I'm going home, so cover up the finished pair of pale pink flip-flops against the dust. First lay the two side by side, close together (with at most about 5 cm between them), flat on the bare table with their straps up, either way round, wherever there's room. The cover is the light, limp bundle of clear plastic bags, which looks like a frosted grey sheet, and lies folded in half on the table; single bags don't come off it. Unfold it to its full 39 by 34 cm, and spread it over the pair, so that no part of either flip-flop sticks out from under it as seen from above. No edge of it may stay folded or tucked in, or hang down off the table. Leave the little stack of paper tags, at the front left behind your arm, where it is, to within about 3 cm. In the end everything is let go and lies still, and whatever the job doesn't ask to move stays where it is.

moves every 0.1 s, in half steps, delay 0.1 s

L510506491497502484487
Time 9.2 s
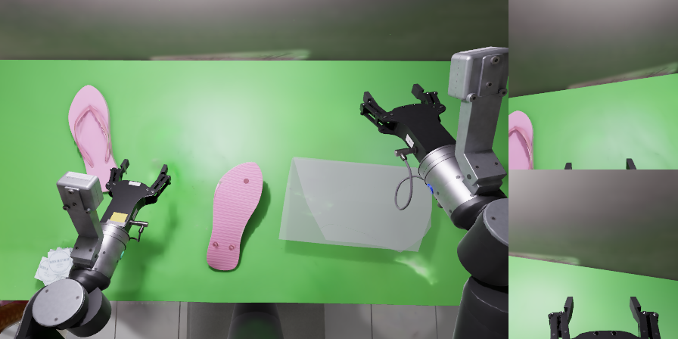C582 R555616297488559580599500514071e570609171 L447648273513557581599501483070e424595141

L519510483496502470487
L517516479494500466492
L519516477494502466500
L517516479494502466500
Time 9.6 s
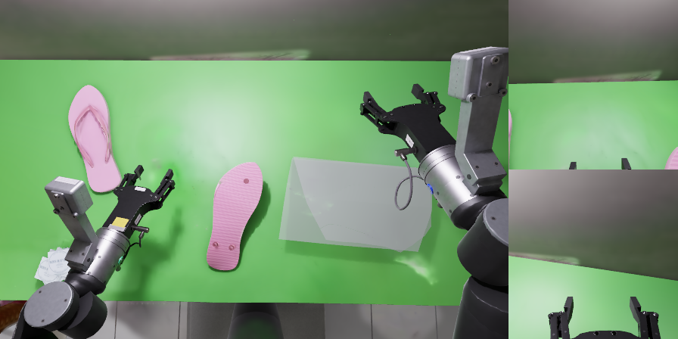C582 R555616297488559580599500514071e570609171 L452649270527556579596480482059e424594140

L515516477494502466500
L517516479494502466500
L517518479494502466500
L517516479494500466500
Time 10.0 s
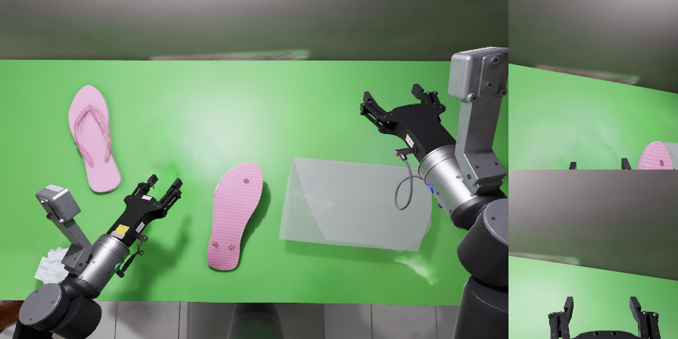C582 R555616297488559580599500514071e570609171 L458652265545548575585452480059e425594138

L515516479492500466500
L517516477494502466500
L517518479494502466500
L517516481494502466500
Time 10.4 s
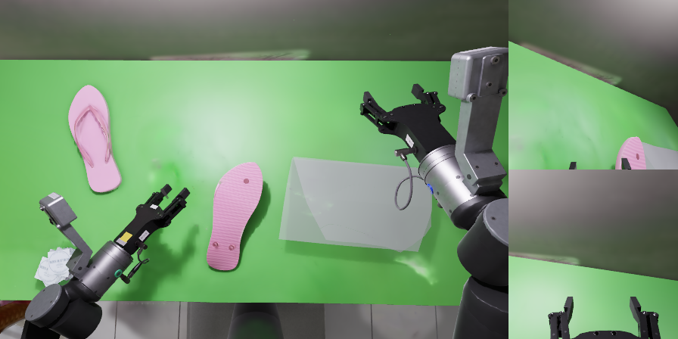C582 R555616297488559580599500514071e570609171 L462655261557539573570431482059e426594139

L519516481494502466500
L519516481494502466500
L521516481492502464500
L511512489495502478500
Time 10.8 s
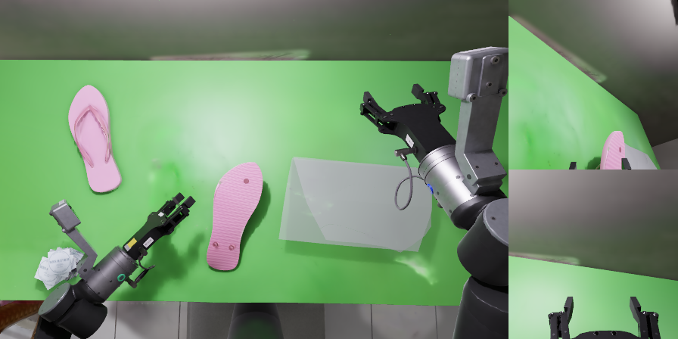C582 R555616297488559580599500514071e570609171 L466657256567526570550415484059e426596141

L510510491497502482500
L513506489497502478500
L515512487495502480500
L510506493497500488500
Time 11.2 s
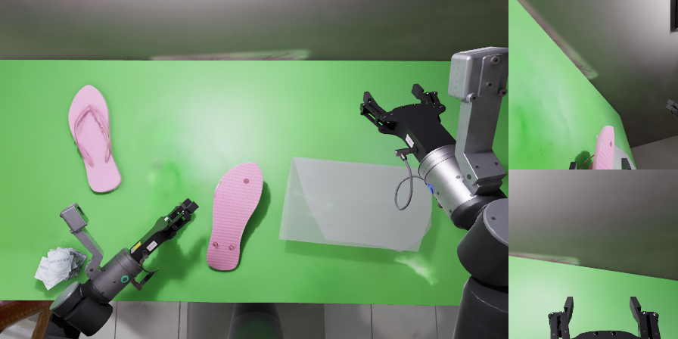C582 R555616297488559580599500514071e570609171 L469659254571518569538409485059e427597143

L508504496497500488500
L510504493497502486500
L512508491497502484500
L512506491497502484500
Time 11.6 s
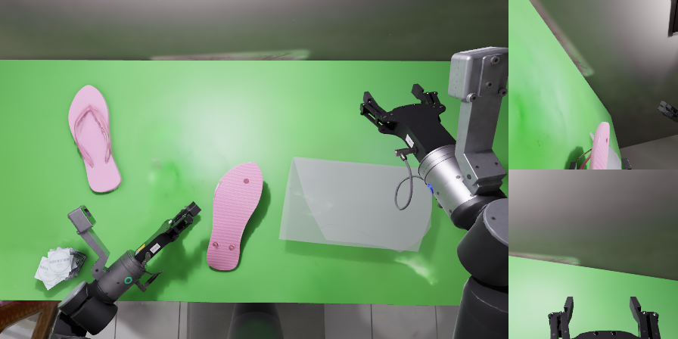C582 R555616297488559580599500514071e570609171 L470659253573513568529405486059e427598145

L510506493497500488500
L504502498500500494500
hold
hold
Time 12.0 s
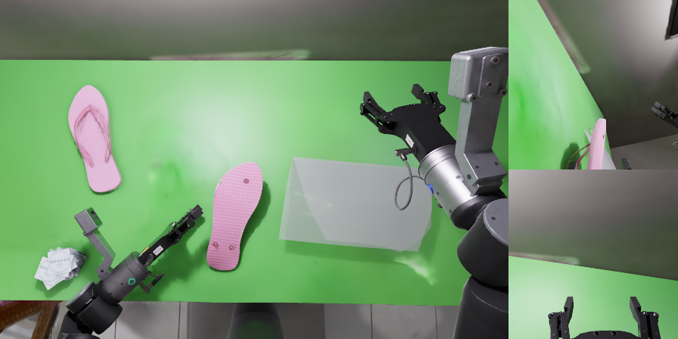C582 R555616297488559580599500514071e570609171 L472660252573509567524404487059e428600146

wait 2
L521506521
L538510536502500500500
L536504534
L528504528
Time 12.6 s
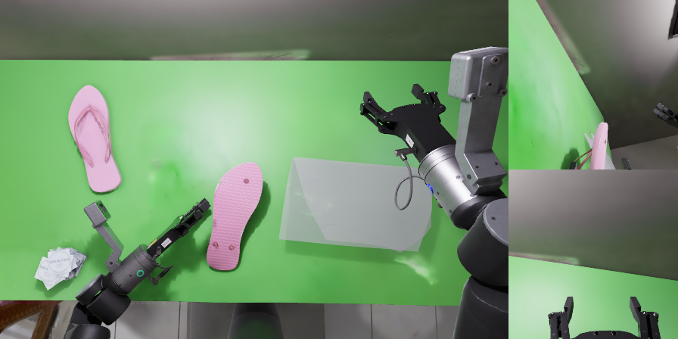C582 R555616297488559580599500514071e570609171 L477661257573508567524404486059e430602150

L525506525502500502500
L525502523
L517502515
L513502511
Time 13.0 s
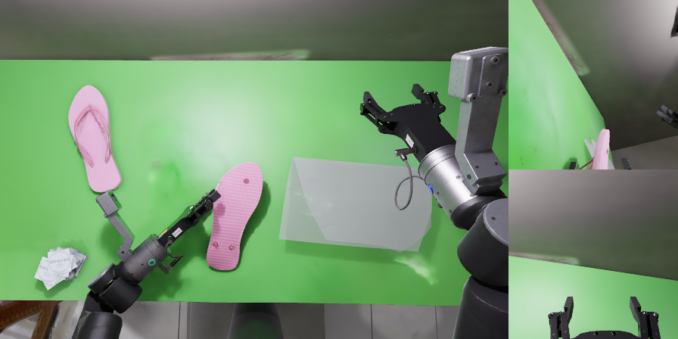C582 R555616297488559580599500514071e570609171 L481662261573508568524404485059e432604153

L513502511
L515502511
L513502511
L513502509
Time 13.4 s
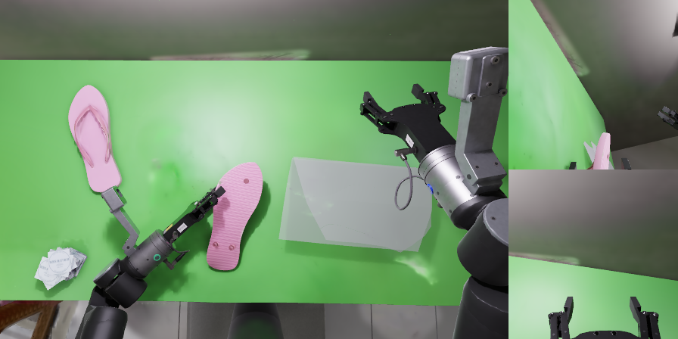C582 R555616297488559580599500514071e570609171 L483662263573508568524404486059e434605155

L513502509
L508502506
L504500504500500500460e490500503
L502502502500500500460e488498501
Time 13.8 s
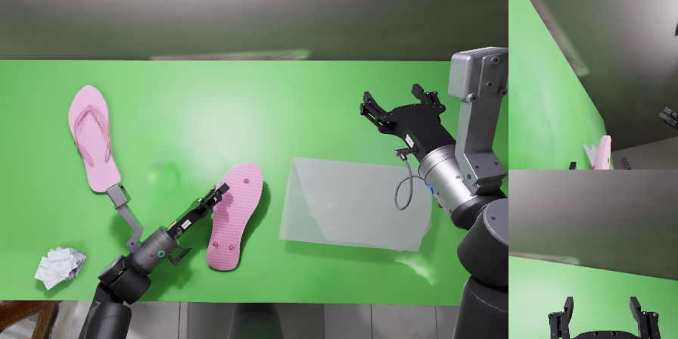C582 R555616297488559580599500514071e570609171 L485662264573508568524404486047e434605156

L500502498500500502460
L500500500500500500472
L500500500500500500485
L500504498498500500495
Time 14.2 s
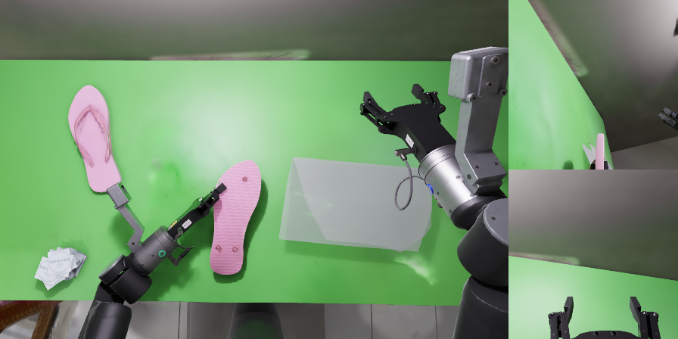C582 R555616297488559580599500514071e570609171 L485662265573508568524404485004e433605156

L498506498
L498504498
L500504498
L500504498
L500504498
L500504498
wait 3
L498476500499498516496
L498450502500496532496
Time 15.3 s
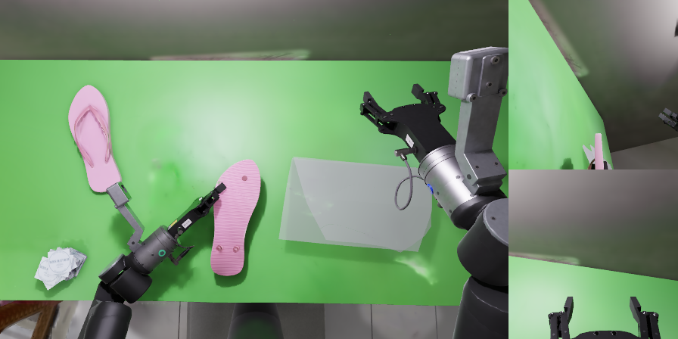C582 R555616297488559580599500514071e570609171 L485661265572513568529405487004e433604153

L496430502504496536496
L499418510506496534496
L493428520506496532497
L488442527506496532497
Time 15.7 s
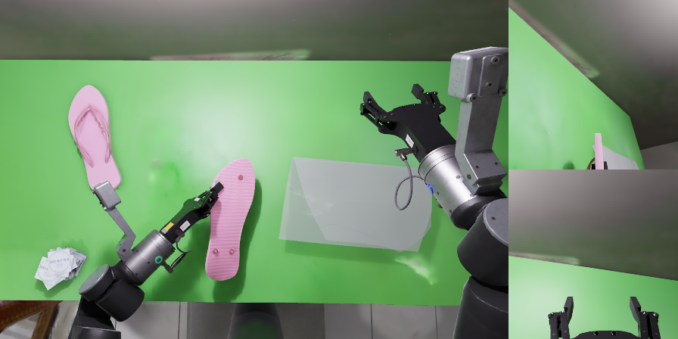C582 R555616297488559580599500514071e570609171 L483653265564533569555417490004e433600145

L478460537506496532497
L475470544506498532497e487506517
L473476546506498532497e485510525
L475476548506498534497
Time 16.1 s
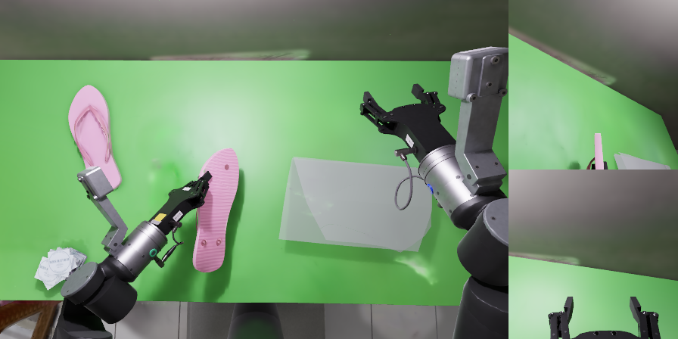C582 R555616297488559580599500514071e570609171 L475651271551549571575435492004e432600146

L477476547506498532497
L477474547506498532497
L475478548506498534497
L479478547506498532497
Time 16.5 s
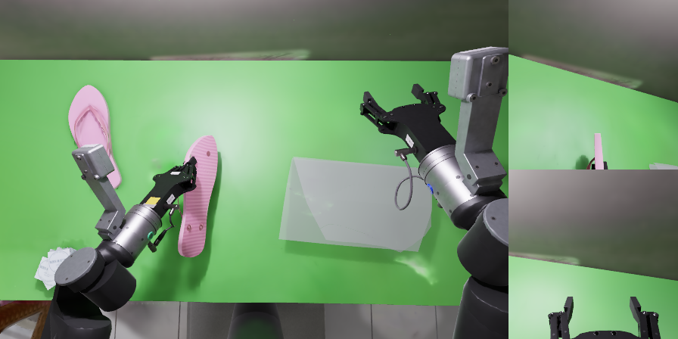C582 R555616297488559580599500514071e570609171 L468651279533561572590458494004e431603152

L479482547506498532497
L479482547506498532497
L479486547504500532497
L479488547504500532497
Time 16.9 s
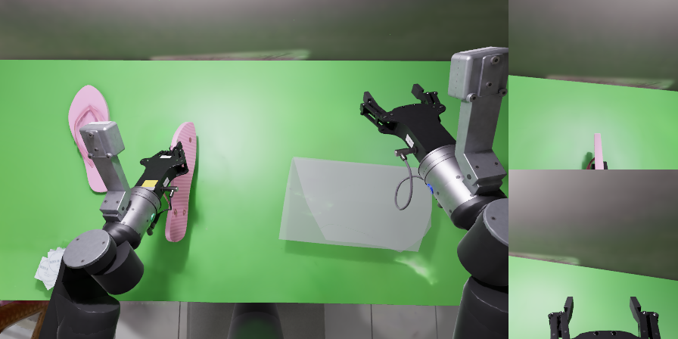C582 R555616297488559580599500514071e570609171 L460651286514567573598483496004e431606160

L479490547504498532497
L481492545504498532497
L481494545504498532497
L481496545504498532497
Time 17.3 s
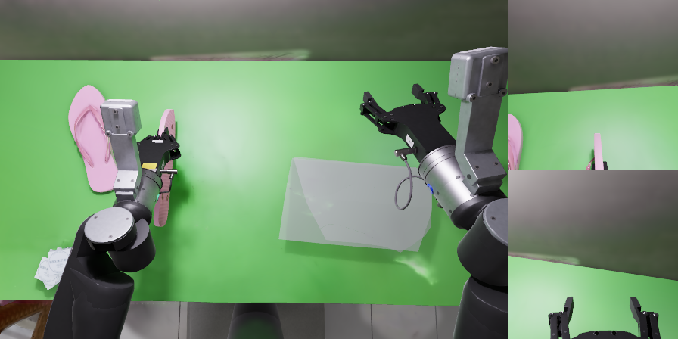C582 R555616297488559580599500514071e570609171 L452652294494568573600510499004e432608169

L481498547504500532497
L481498547502500532497
L479500545502498534497
L479500547504498534497
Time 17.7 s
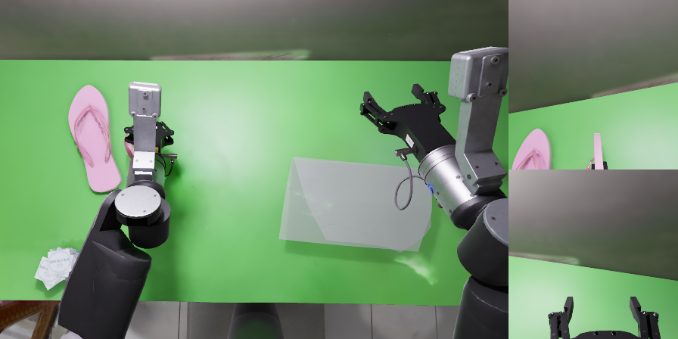C582 R555616297488559580599500514071e570609171 L445654301474563573593536502004e433609178

L481504545504500532497
L479504545504500532497
L479504545502498532497
L481504547502498532497
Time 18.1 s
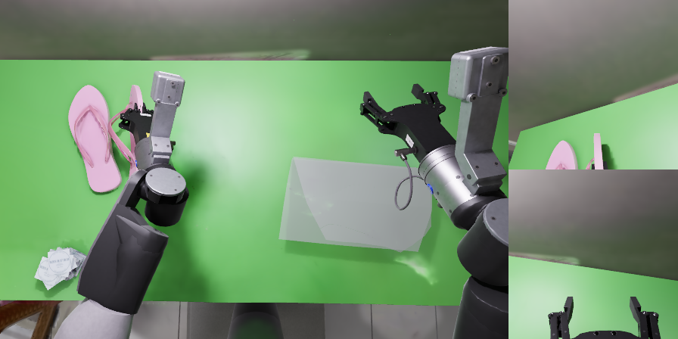C582 R555616297488559580599500514071e570609171 L437656308457553573580560504004e435608188

L485508543504498532497
L486514537502498534497
L494526526500498534497
L499532522502498532497
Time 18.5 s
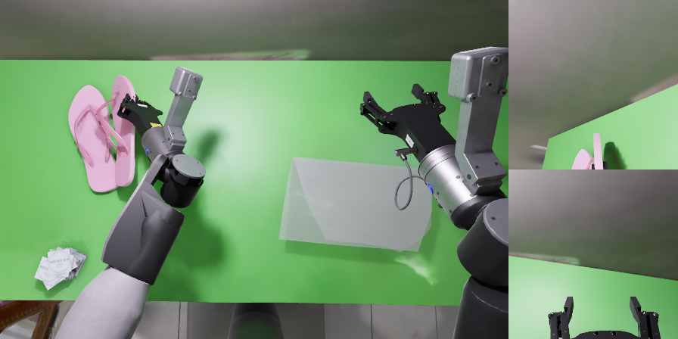C582 R555616297488559580599500514071e570609171 L432659314444541572564577506004e440607197

L505540516500498532497
L505542514500498534497e567464586
L509524514501500518497e544472562
L509502514
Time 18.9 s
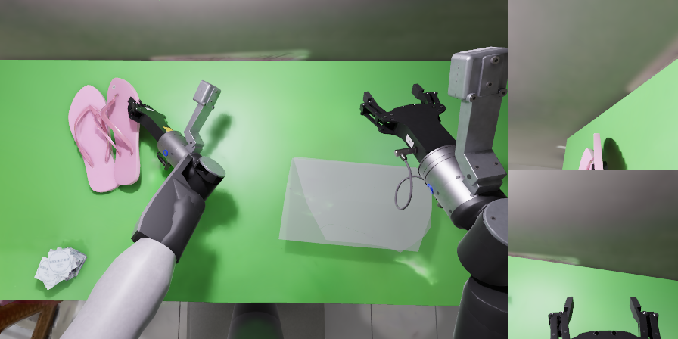C582 R555616297488559580599500514071e570609171 L431668315434525570542590507004e449603209

L509492512502500496535
L509494510502500496535
L509496510502500496527
L508496508502502496508
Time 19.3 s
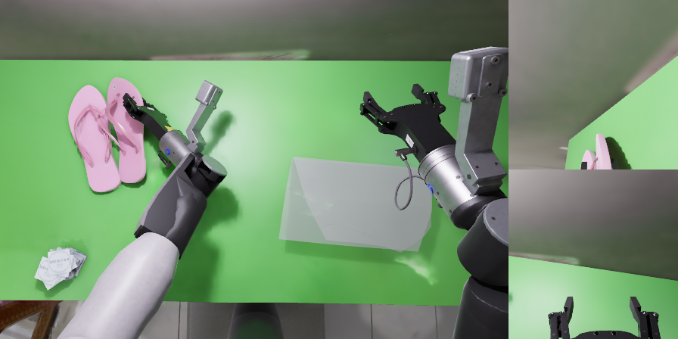C582 R555616297488559580599500514071e570609171 L431667315433525570542590508033e451602211

L506498506
hold
hold
L523500491
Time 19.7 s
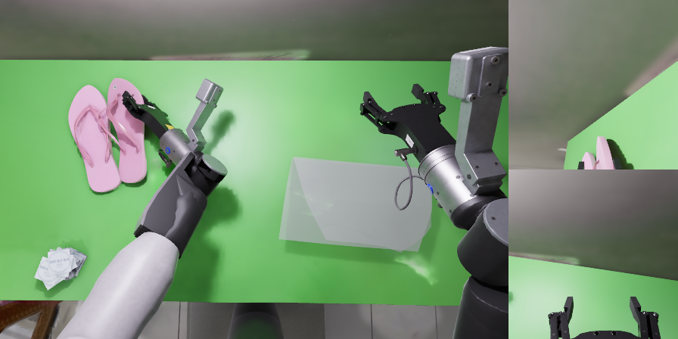C582 R555616297488559580599500514071e570609171 L432667316434525571543590508037e451603210

L547500477
L560496468
L552494471
L535494480
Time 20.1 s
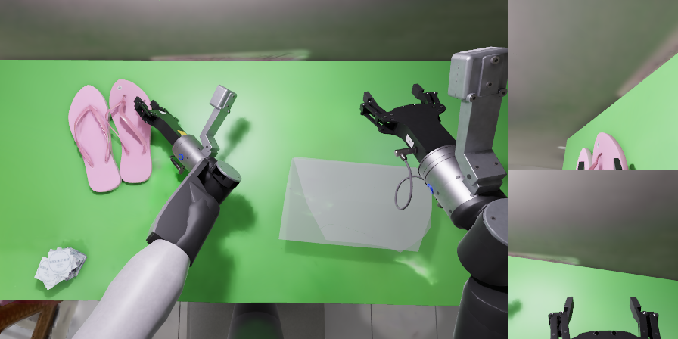C582 R555616297488559580599500514071e570609171 L441666311434525571543590508037e453604207

L537472476
L546446467
L535462476
L511490489e492502494
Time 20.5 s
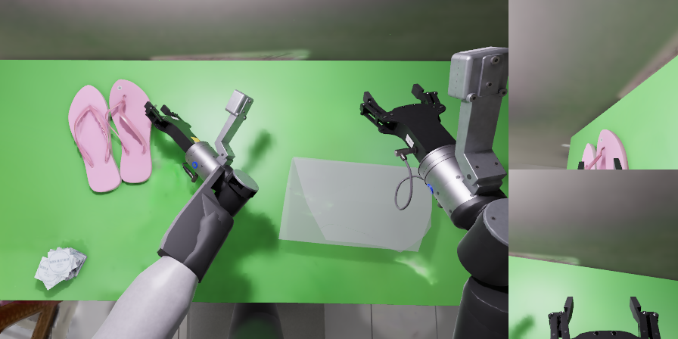C582 R555616297488559580599500514071e570609171 L448659307435526571544589508037e453606201

Le492498506
L500496504
L500496502
hold
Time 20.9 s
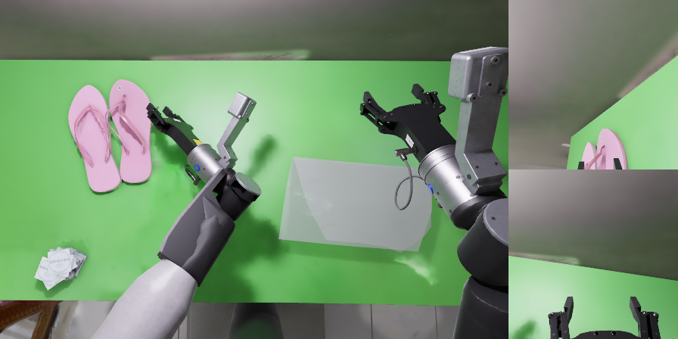C582 R555616297488559580599500514071e570609171 L448659306435525571544590508037e452606200

hold
hold
hold
hold
L515502483498514496527
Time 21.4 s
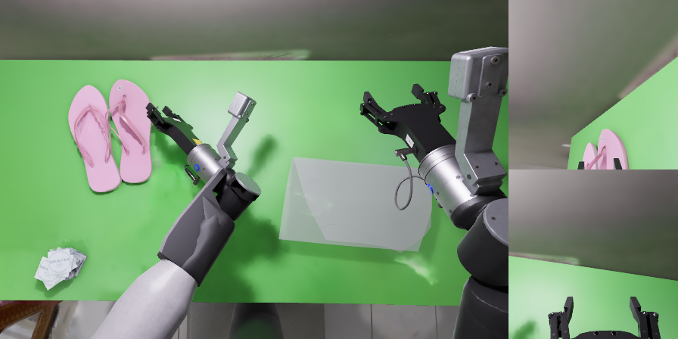C582 R555616297488559580599500514071e570609171 L448659306434525571544590508037e450607198

L530502466498528492527
L535504454497536490518
L537502454499536488500
L537500456499536488500
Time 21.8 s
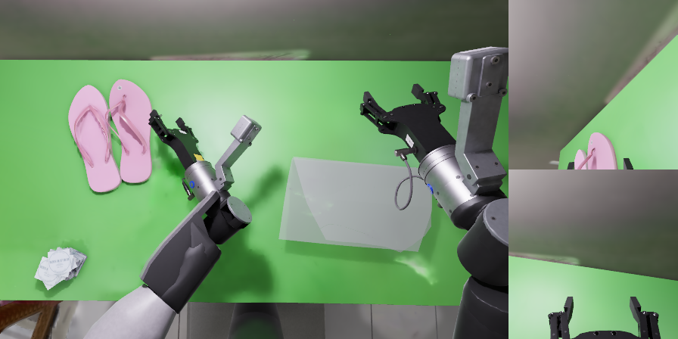C582 R555616297488559580599500514071e570609171 L455659299454531583551586496064e438608189

L537502456499536490500
L535500456499536490500
L535502454497536488500
L537500456497536490500
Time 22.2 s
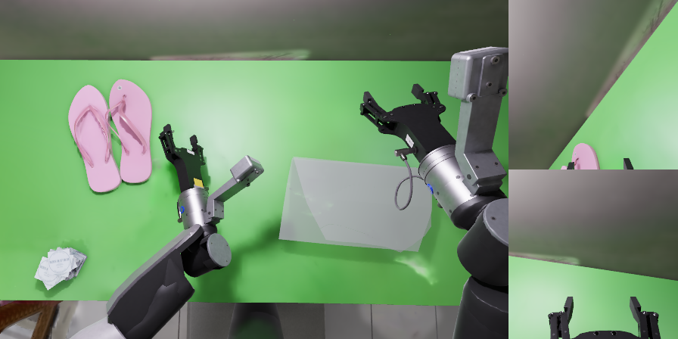C582 R555616297488559580599500514071e570609171 L462660291479535591555581481064e422606182

L537500456499536490500
L537500456499536490500
L535502454498536492500
L535500454498536492500
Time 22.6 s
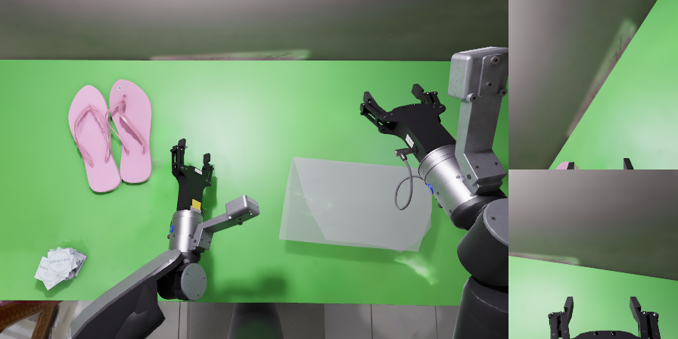C582 R555616297488559580599500514071e570609171 L470660283503536593555577468064e410601179

L535500456498536492500
L535502456498536492500
L537502456500536492500
L535500456500536494500
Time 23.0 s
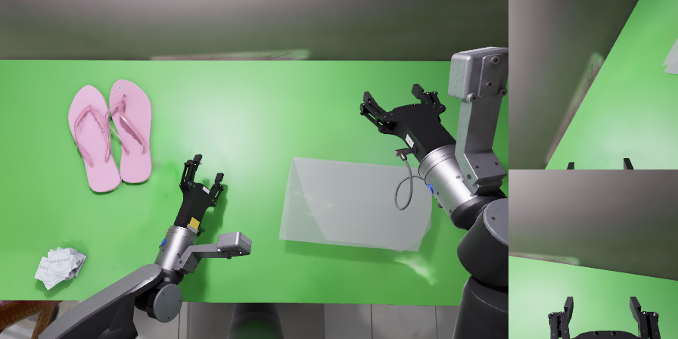C582 R555616297488559580599500514071e570609171 L479661272532537587549573452064e400594179

L537500456498536494500
L538500458498536496500
L538500458500536496500
L538500458500536496500
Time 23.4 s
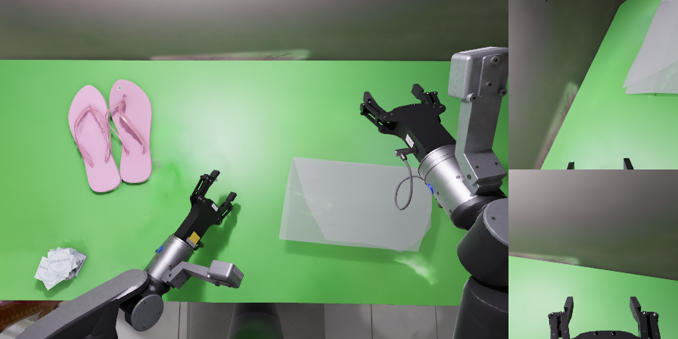C582 R555616297488559580599500514071e570609171 L487661263555536575537570439064e395589182

L536504458498536496500
L536502460500536496500
L534502460500536498500
L536504458500536498500
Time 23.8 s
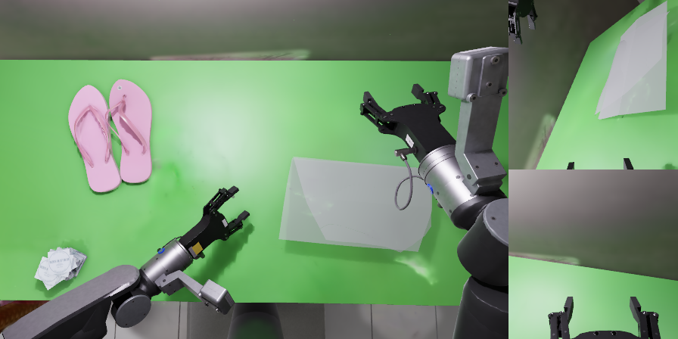C582 R555616297488559580599500514071e570609171 L494661254572535560524568431064e393587185

L536502458500536498500
L534504462500534498500
L530500470500528498500
L525502476500522498500
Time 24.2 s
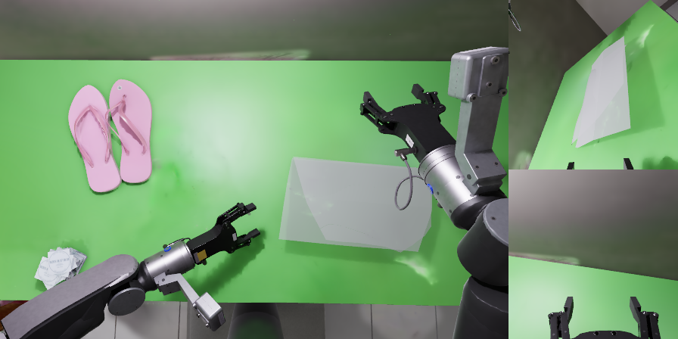C582 R555616297488559580599500514071e570609171 L502662245586534538506567426064e393587189

L513500487500512500500
L509502489500510500500
L513500487500512498500
L513500489500512500500
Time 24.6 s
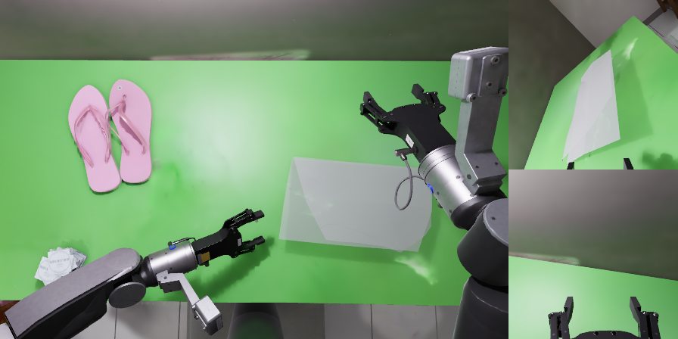C582 R555616297488559580599500514071e570609171 L505662241590533530500567426064e394587191

L511500489502512500500
L511498489502510498500e508508500
L509502489500510500500e508508498
L510500491500508500500
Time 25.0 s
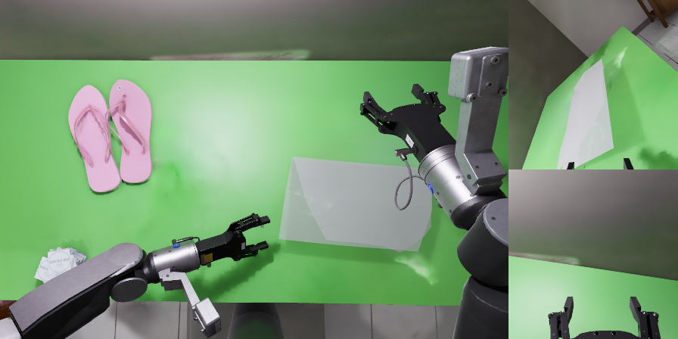C582 R555616297488559580599500514071e570609171 L507662239591533524495567426064e395588192

L506500498
hold
hold
hold
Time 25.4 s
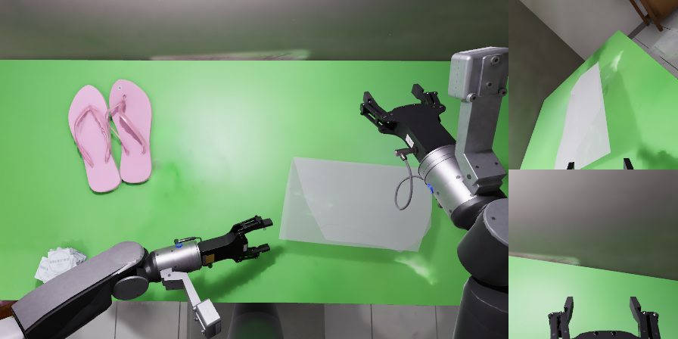C582 R555616297488559580599500514071e570609171 L508662238592533521493567426064e397590192

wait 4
L520506507
L541514512500502498500
L553516513
L551520513
L551520511
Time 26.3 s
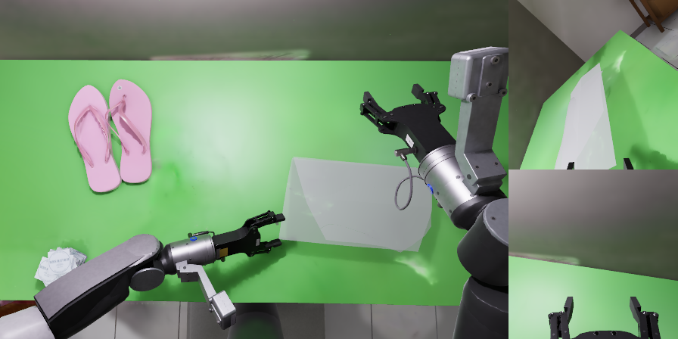C582 R555616297488559580599500514071e570609171 L517665241593532520493567427064e403594194

L551520511
L531500510498502500460
L511482509498502500460
L501472512500500500460
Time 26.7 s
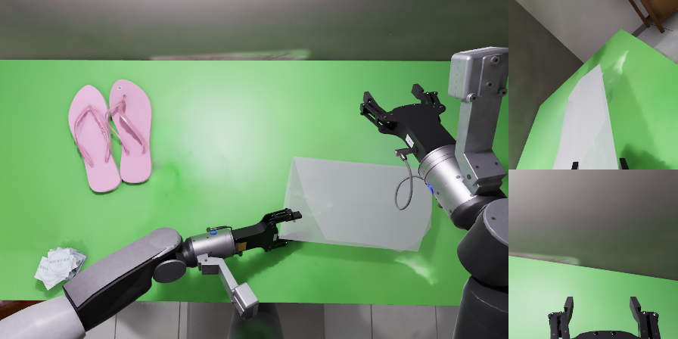C582 R555616297488559580599500514071e570609171 L523665243593532519492567426033e408597197

L501472512500498500467
L501472510500498500477
L499474510500500500482
L499472510500500500484
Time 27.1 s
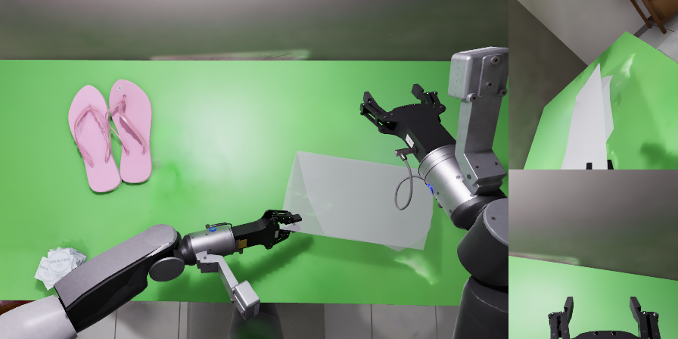C582 R555616297488559580599500514071e570609171 L524661245593532519492567426016e406595197

L499472512500500500485
L498482508500500500487
L498492504500498500489
L500498500500498500489
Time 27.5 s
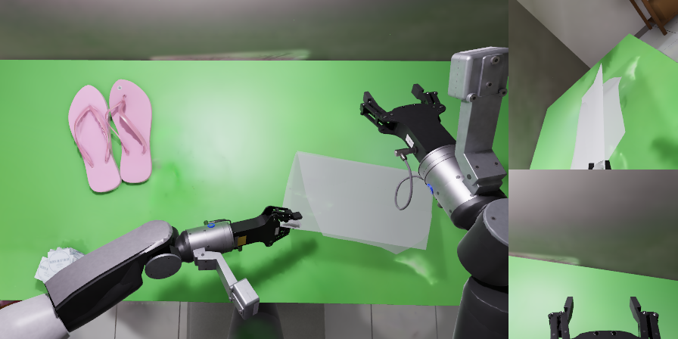C582 R555616297488559580599500514071e570609171 L523656246593532519492567426011e404594198

L500500500500500498489
hold
hold
hold
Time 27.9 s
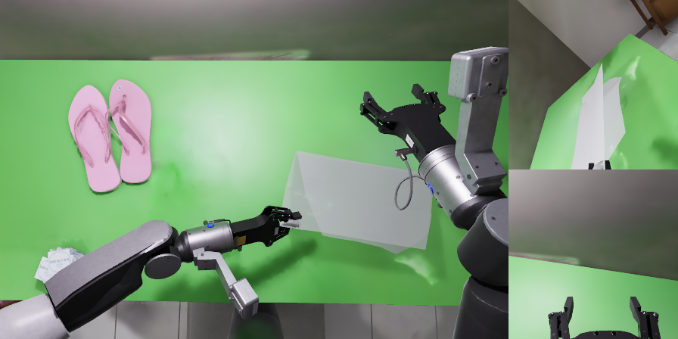C582 R555616297488559580599500514071e570609171 L523657246593532519492567426011e404594198

hold
R500474500 L510470525500488500490
R500450500 L517442549502478502490
R500432504 L511428551504474500490
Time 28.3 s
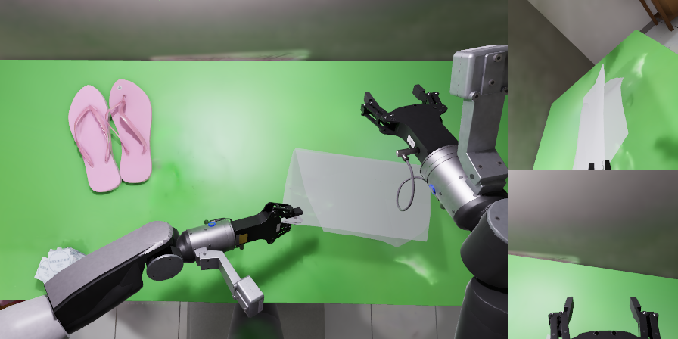C582 R555612297488560579599500514071e573608173 L525651252590533527498567426011e403594197

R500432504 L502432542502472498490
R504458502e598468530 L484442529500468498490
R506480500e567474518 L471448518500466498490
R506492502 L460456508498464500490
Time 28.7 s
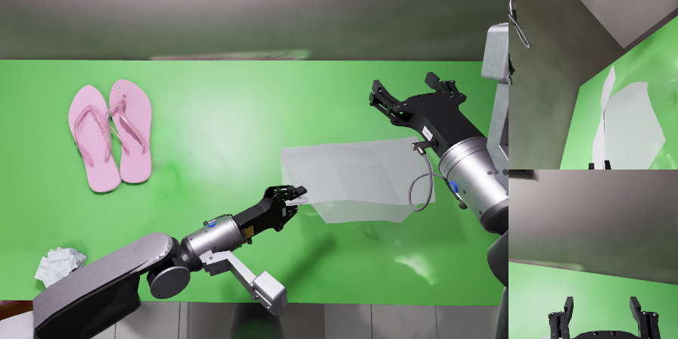C582 R555604297488559580599501514071e583605178 L522639260581532548515568429011e401593192

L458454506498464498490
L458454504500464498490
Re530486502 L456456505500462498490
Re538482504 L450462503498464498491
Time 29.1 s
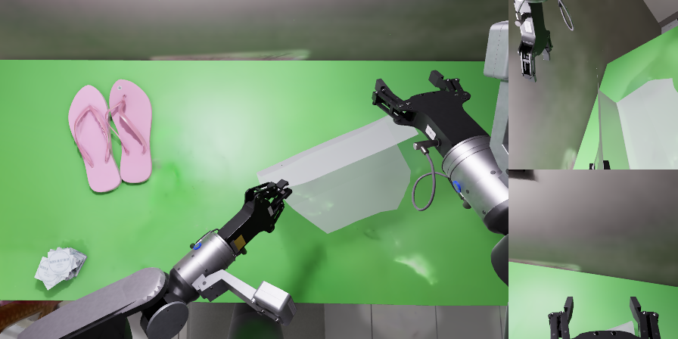C582 R554604297488559580599501514071e586603179 L512630262565532569535569436009e398592184

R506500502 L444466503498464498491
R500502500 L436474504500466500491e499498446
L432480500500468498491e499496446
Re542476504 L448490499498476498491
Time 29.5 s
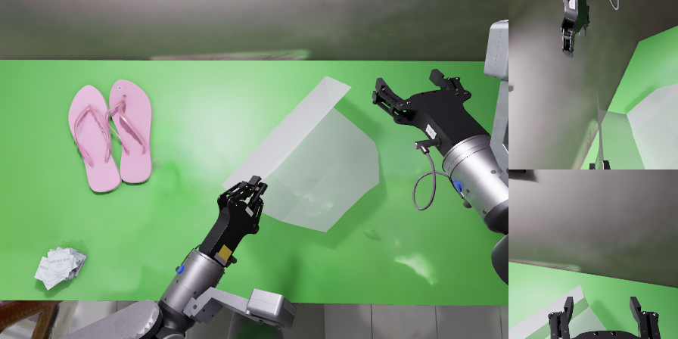C582 R555604297488559580599500515071e589602179 L501625264548531582548568445009e397591176

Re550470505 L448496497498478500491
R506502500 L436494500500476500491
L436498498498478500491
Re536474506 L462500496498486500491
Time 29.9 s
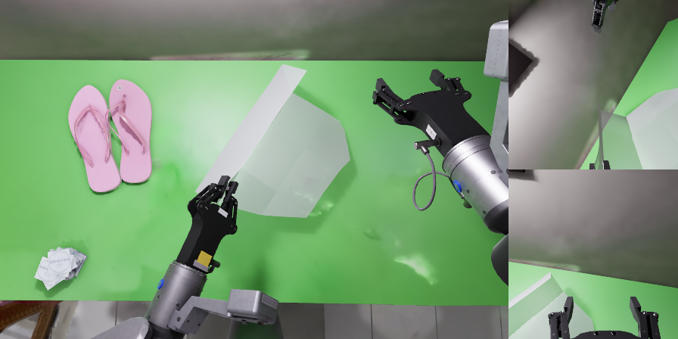C582 R555604297488559580599500515071e594599179 L489623264533532589557568454009e397590170

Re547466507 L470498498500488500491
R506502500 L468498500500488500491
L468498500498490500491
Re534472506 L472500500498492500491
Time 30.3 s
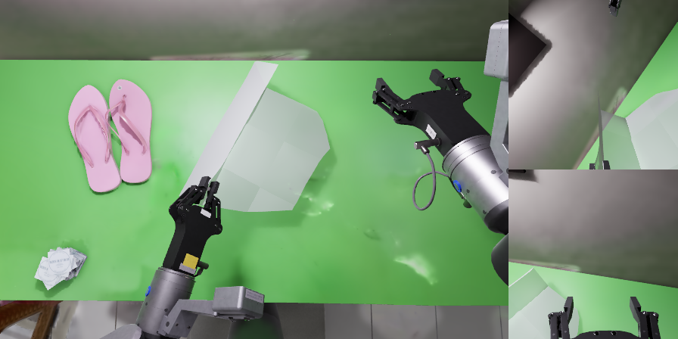C582 R555604297488559580599500515071e599595180 L481622264525532591561568460009e396588166

Re541466508 L478498499500492500491
R504500500 L482500499500494500491
L484500499500494498491
L484498499500494500491
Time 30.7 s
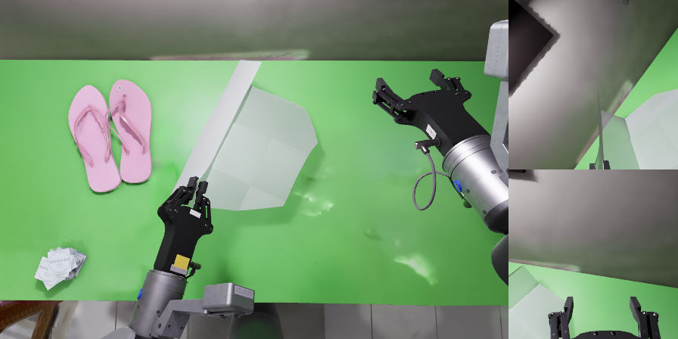C582 R555604297488559580599500515071e603592181 L477622264520532593563568463009e395588164

Re530470506 L486500499500494500491
Re533468508 L488500501
R504500500 L492500500
hold
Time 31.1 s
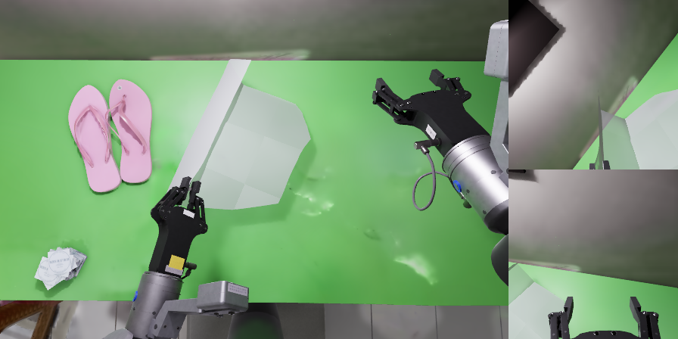C582 R555604297488559580599500515071e606589182 L475622264518532593564568464009e395587163

hold
hold
hold
hold
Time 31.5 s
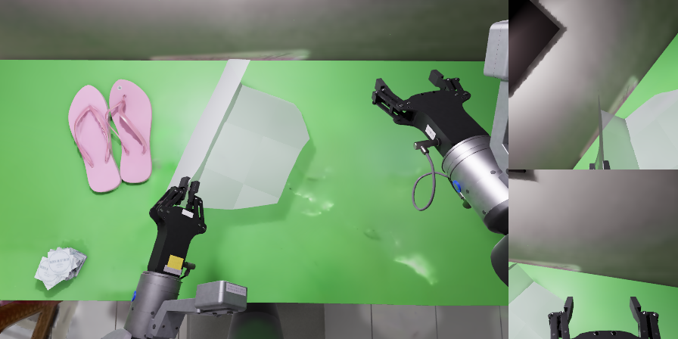C582 R554604297488559580599500514071e606589182 L475622264518532593564568464009e395587163

hold
hold
hold
L486508499505500514491
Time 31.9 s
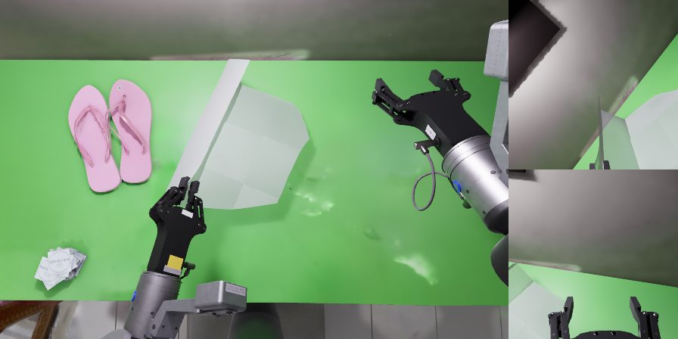C582 R554604297488559580599500514071e607589182 L475622264518532593564568464009e395587163

L472518498510500527491
L466526494512498531491
L466522496514498529491
L466514494515492517491
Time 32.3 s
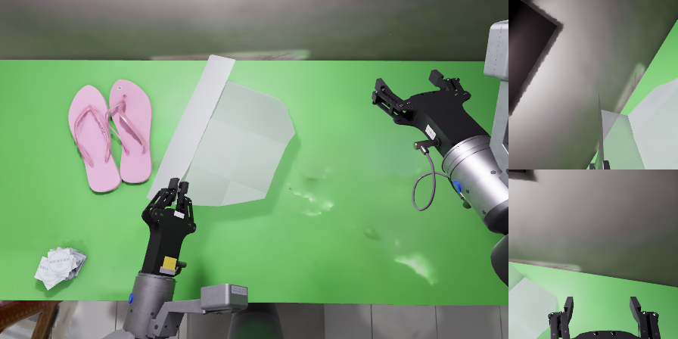C582 R554604297488559580599500514071e607589182 L468624264511526596550582472009e394586163

L468508494514488507491
L476508493512490503491
L480504495510490501491
L482502497508492500491
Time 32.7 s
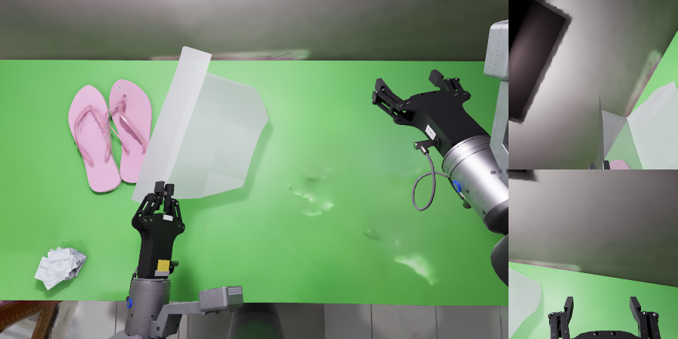C582 R554604297488559580599500514071e607589182 L462625263502516599549586485009e396587161

L486500497508492498491
L484500497510492499491
L486500497510492499491
L486502497508494498491
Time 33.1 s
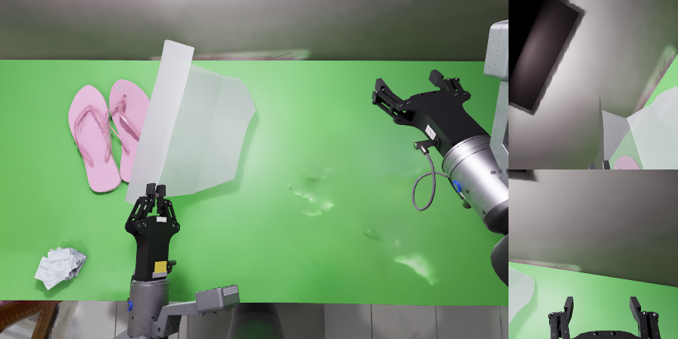C582 R554604297488559580599500514071e607589182 L459624262497510599551586493009e398588159

L494502498
hold
hold
hold
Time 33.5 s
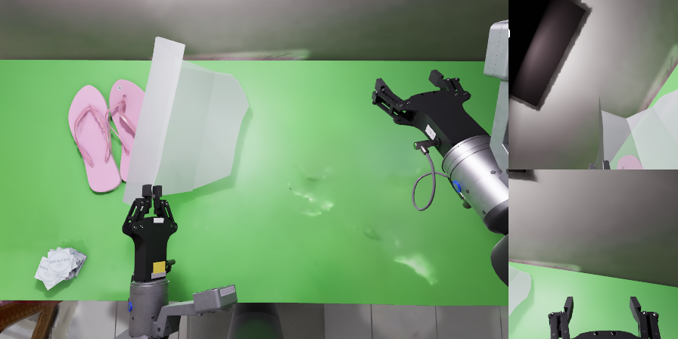C582 R554604297488559580599500514071e607589182 L458624262496508600552585495009e398588158

L470492502500490498491
L442482501500482494491
L444478501500484494491
L442492499499490488491
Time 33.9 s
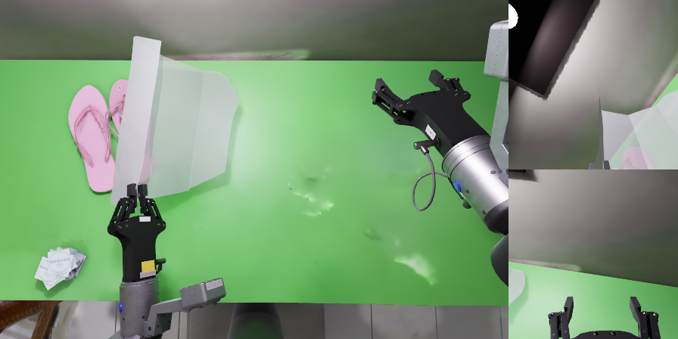C582 R554604297488559580599500514071e607589182 L450622262487509599555584500009e397586156

L434504500499492480491
L444508499499492486491e487476481
L446510499501494484491e489476481
L436520500499496478491
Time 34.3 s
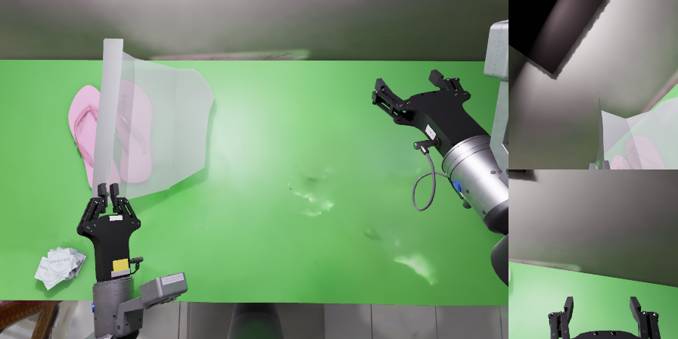C582 R554604297488559580599500514071e607589182 L439623262483511598566575503009e393581154

L442520499497496484491
L444520499499498482491
L438524498498498474491
L450518499499498486491
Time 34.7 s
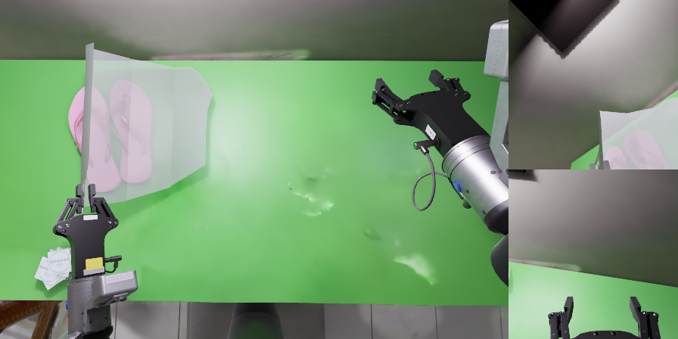C582 R554604297488559580599500514071e607589182 L426628262483515597578562504009e390576153

L458516498499498482491e490480493
L450524499498498470491e488476495
L446526499498500468491
L454526499500500468491
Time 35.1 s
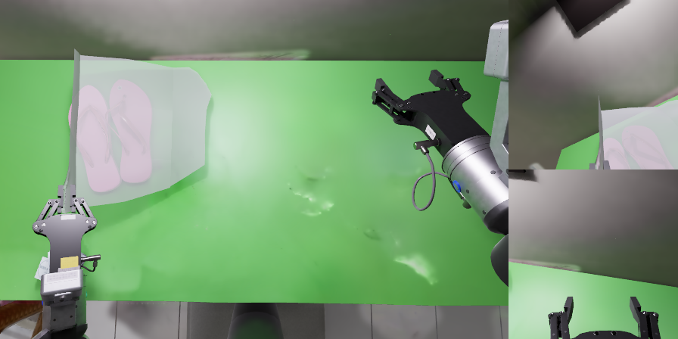C582 R554604297488559580599500514071e607589182 L418631262485518597587548505009e387571153

L460524498500500466491
L460526498500502464491
L462524498500502464491
L462524498500500466491
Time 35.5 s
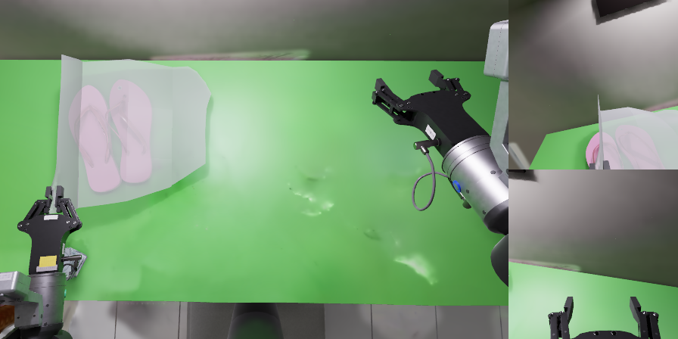C582 R554604297488559580599500514071e607589182 L409637262491521597598519505009e384566155

L466522498500502466491
L466520498500502466491
L466520498500502466491
L470520498500500466491
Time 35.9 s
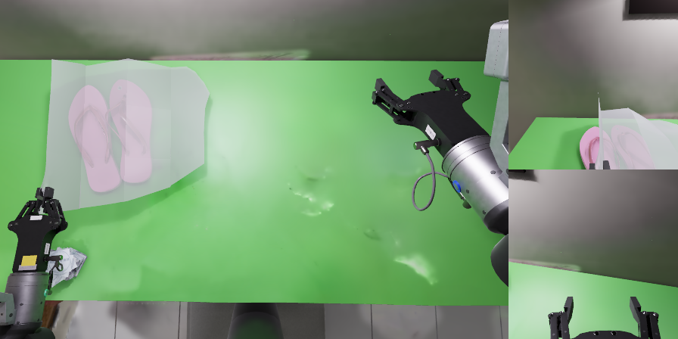C582 R554604297488559580599500514071e607589182 L402641262498523597600492504009e382564156

L470520500500500466491e502504498
L472520500502502464491e508508492
L466518498502500464491
L468518498502500466491
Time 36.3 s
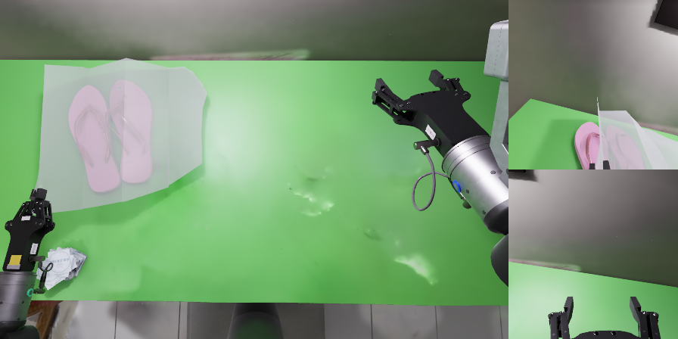C582 R554604297488559580599500514071e607589182 L396645262504522598593464504009e382565156

L480510501501500482514
L492504500500500496513
L500500502500500498511
hold
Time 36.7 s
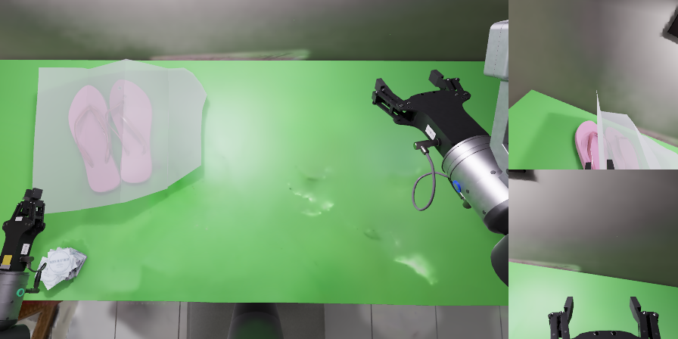C582 R554604297488559580599500514071e607589182 L394647262506521598590457504021e383566156

hold
hold
hold
L478500495500500500519
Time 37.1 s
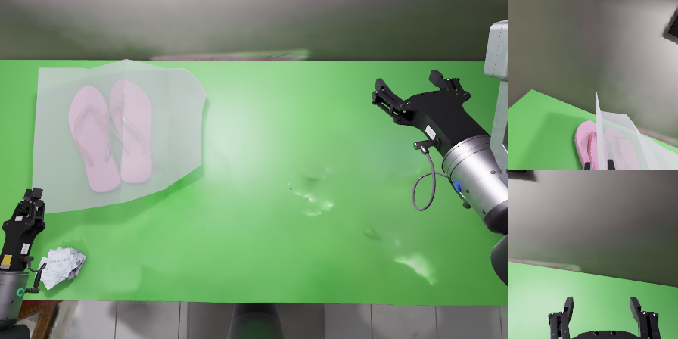C582 R554604297488559580599500514071e607589182 L394647262506521598590457504021e383565156

L453500489500500500519
L443496481498500502512
L449492479
L469494486e499488490
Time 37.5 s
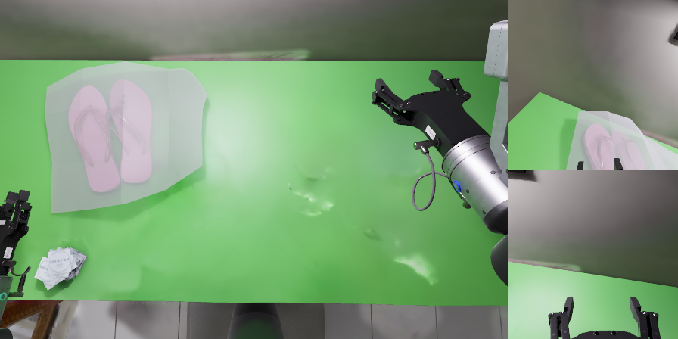C582 R554604297488559580599500514071e607589182 L384645259506521598590456504039e382562155

L472476472e493466486
L467452454
L480468465
L499494484
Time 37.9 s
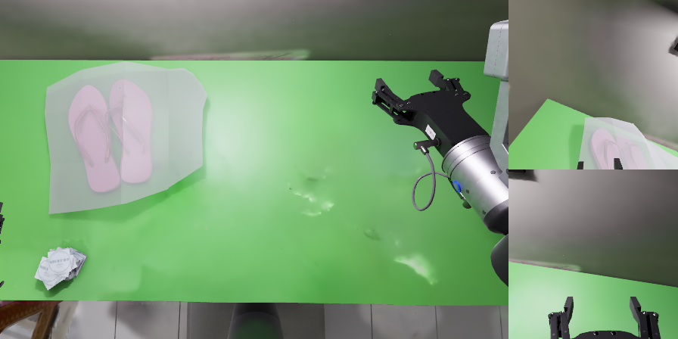C582 R554604297488559580599500514071e607589182 L379639253506521598590457504039e380556154

L504500498
hold
hold
hold
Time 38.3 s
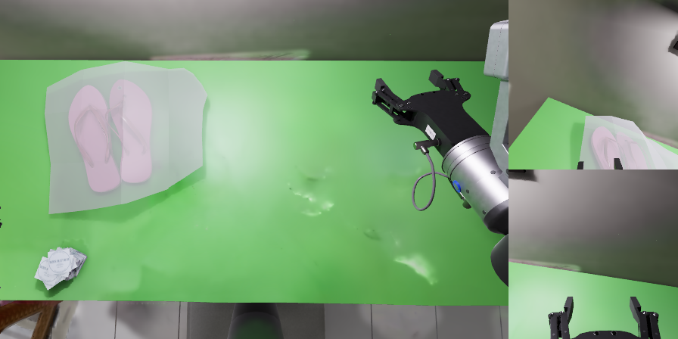C582 R554604297488559580599500514071e607589182 L379639253506522597590457504039e380554153

hold
hold
hold
hold
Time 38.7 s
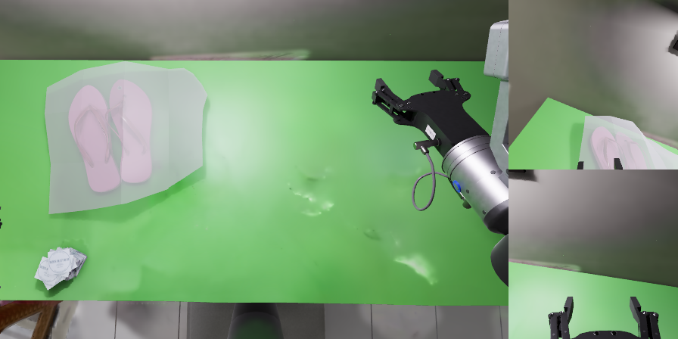C582 R554604297488559580599500514071e607589182 L379639253506521597590457504039e380554153

hold
hold
hold
hold
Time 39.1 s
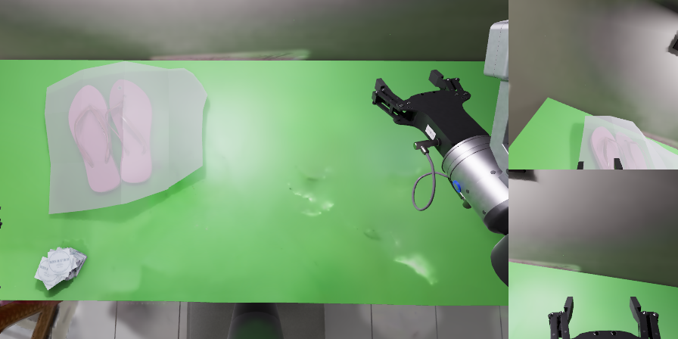C582 R554604297488559580599500514071e607589182 L379639253506521597590457504039e380554153

hold
hold
hold
hold
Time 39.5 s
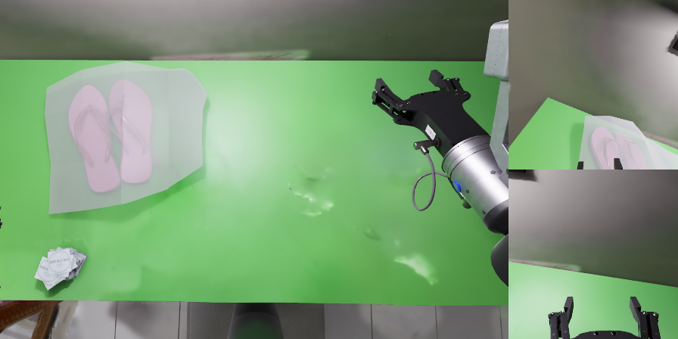C582 R554604297488559580599500514071e607589182 L379639253506521597590457504039e380554154

done
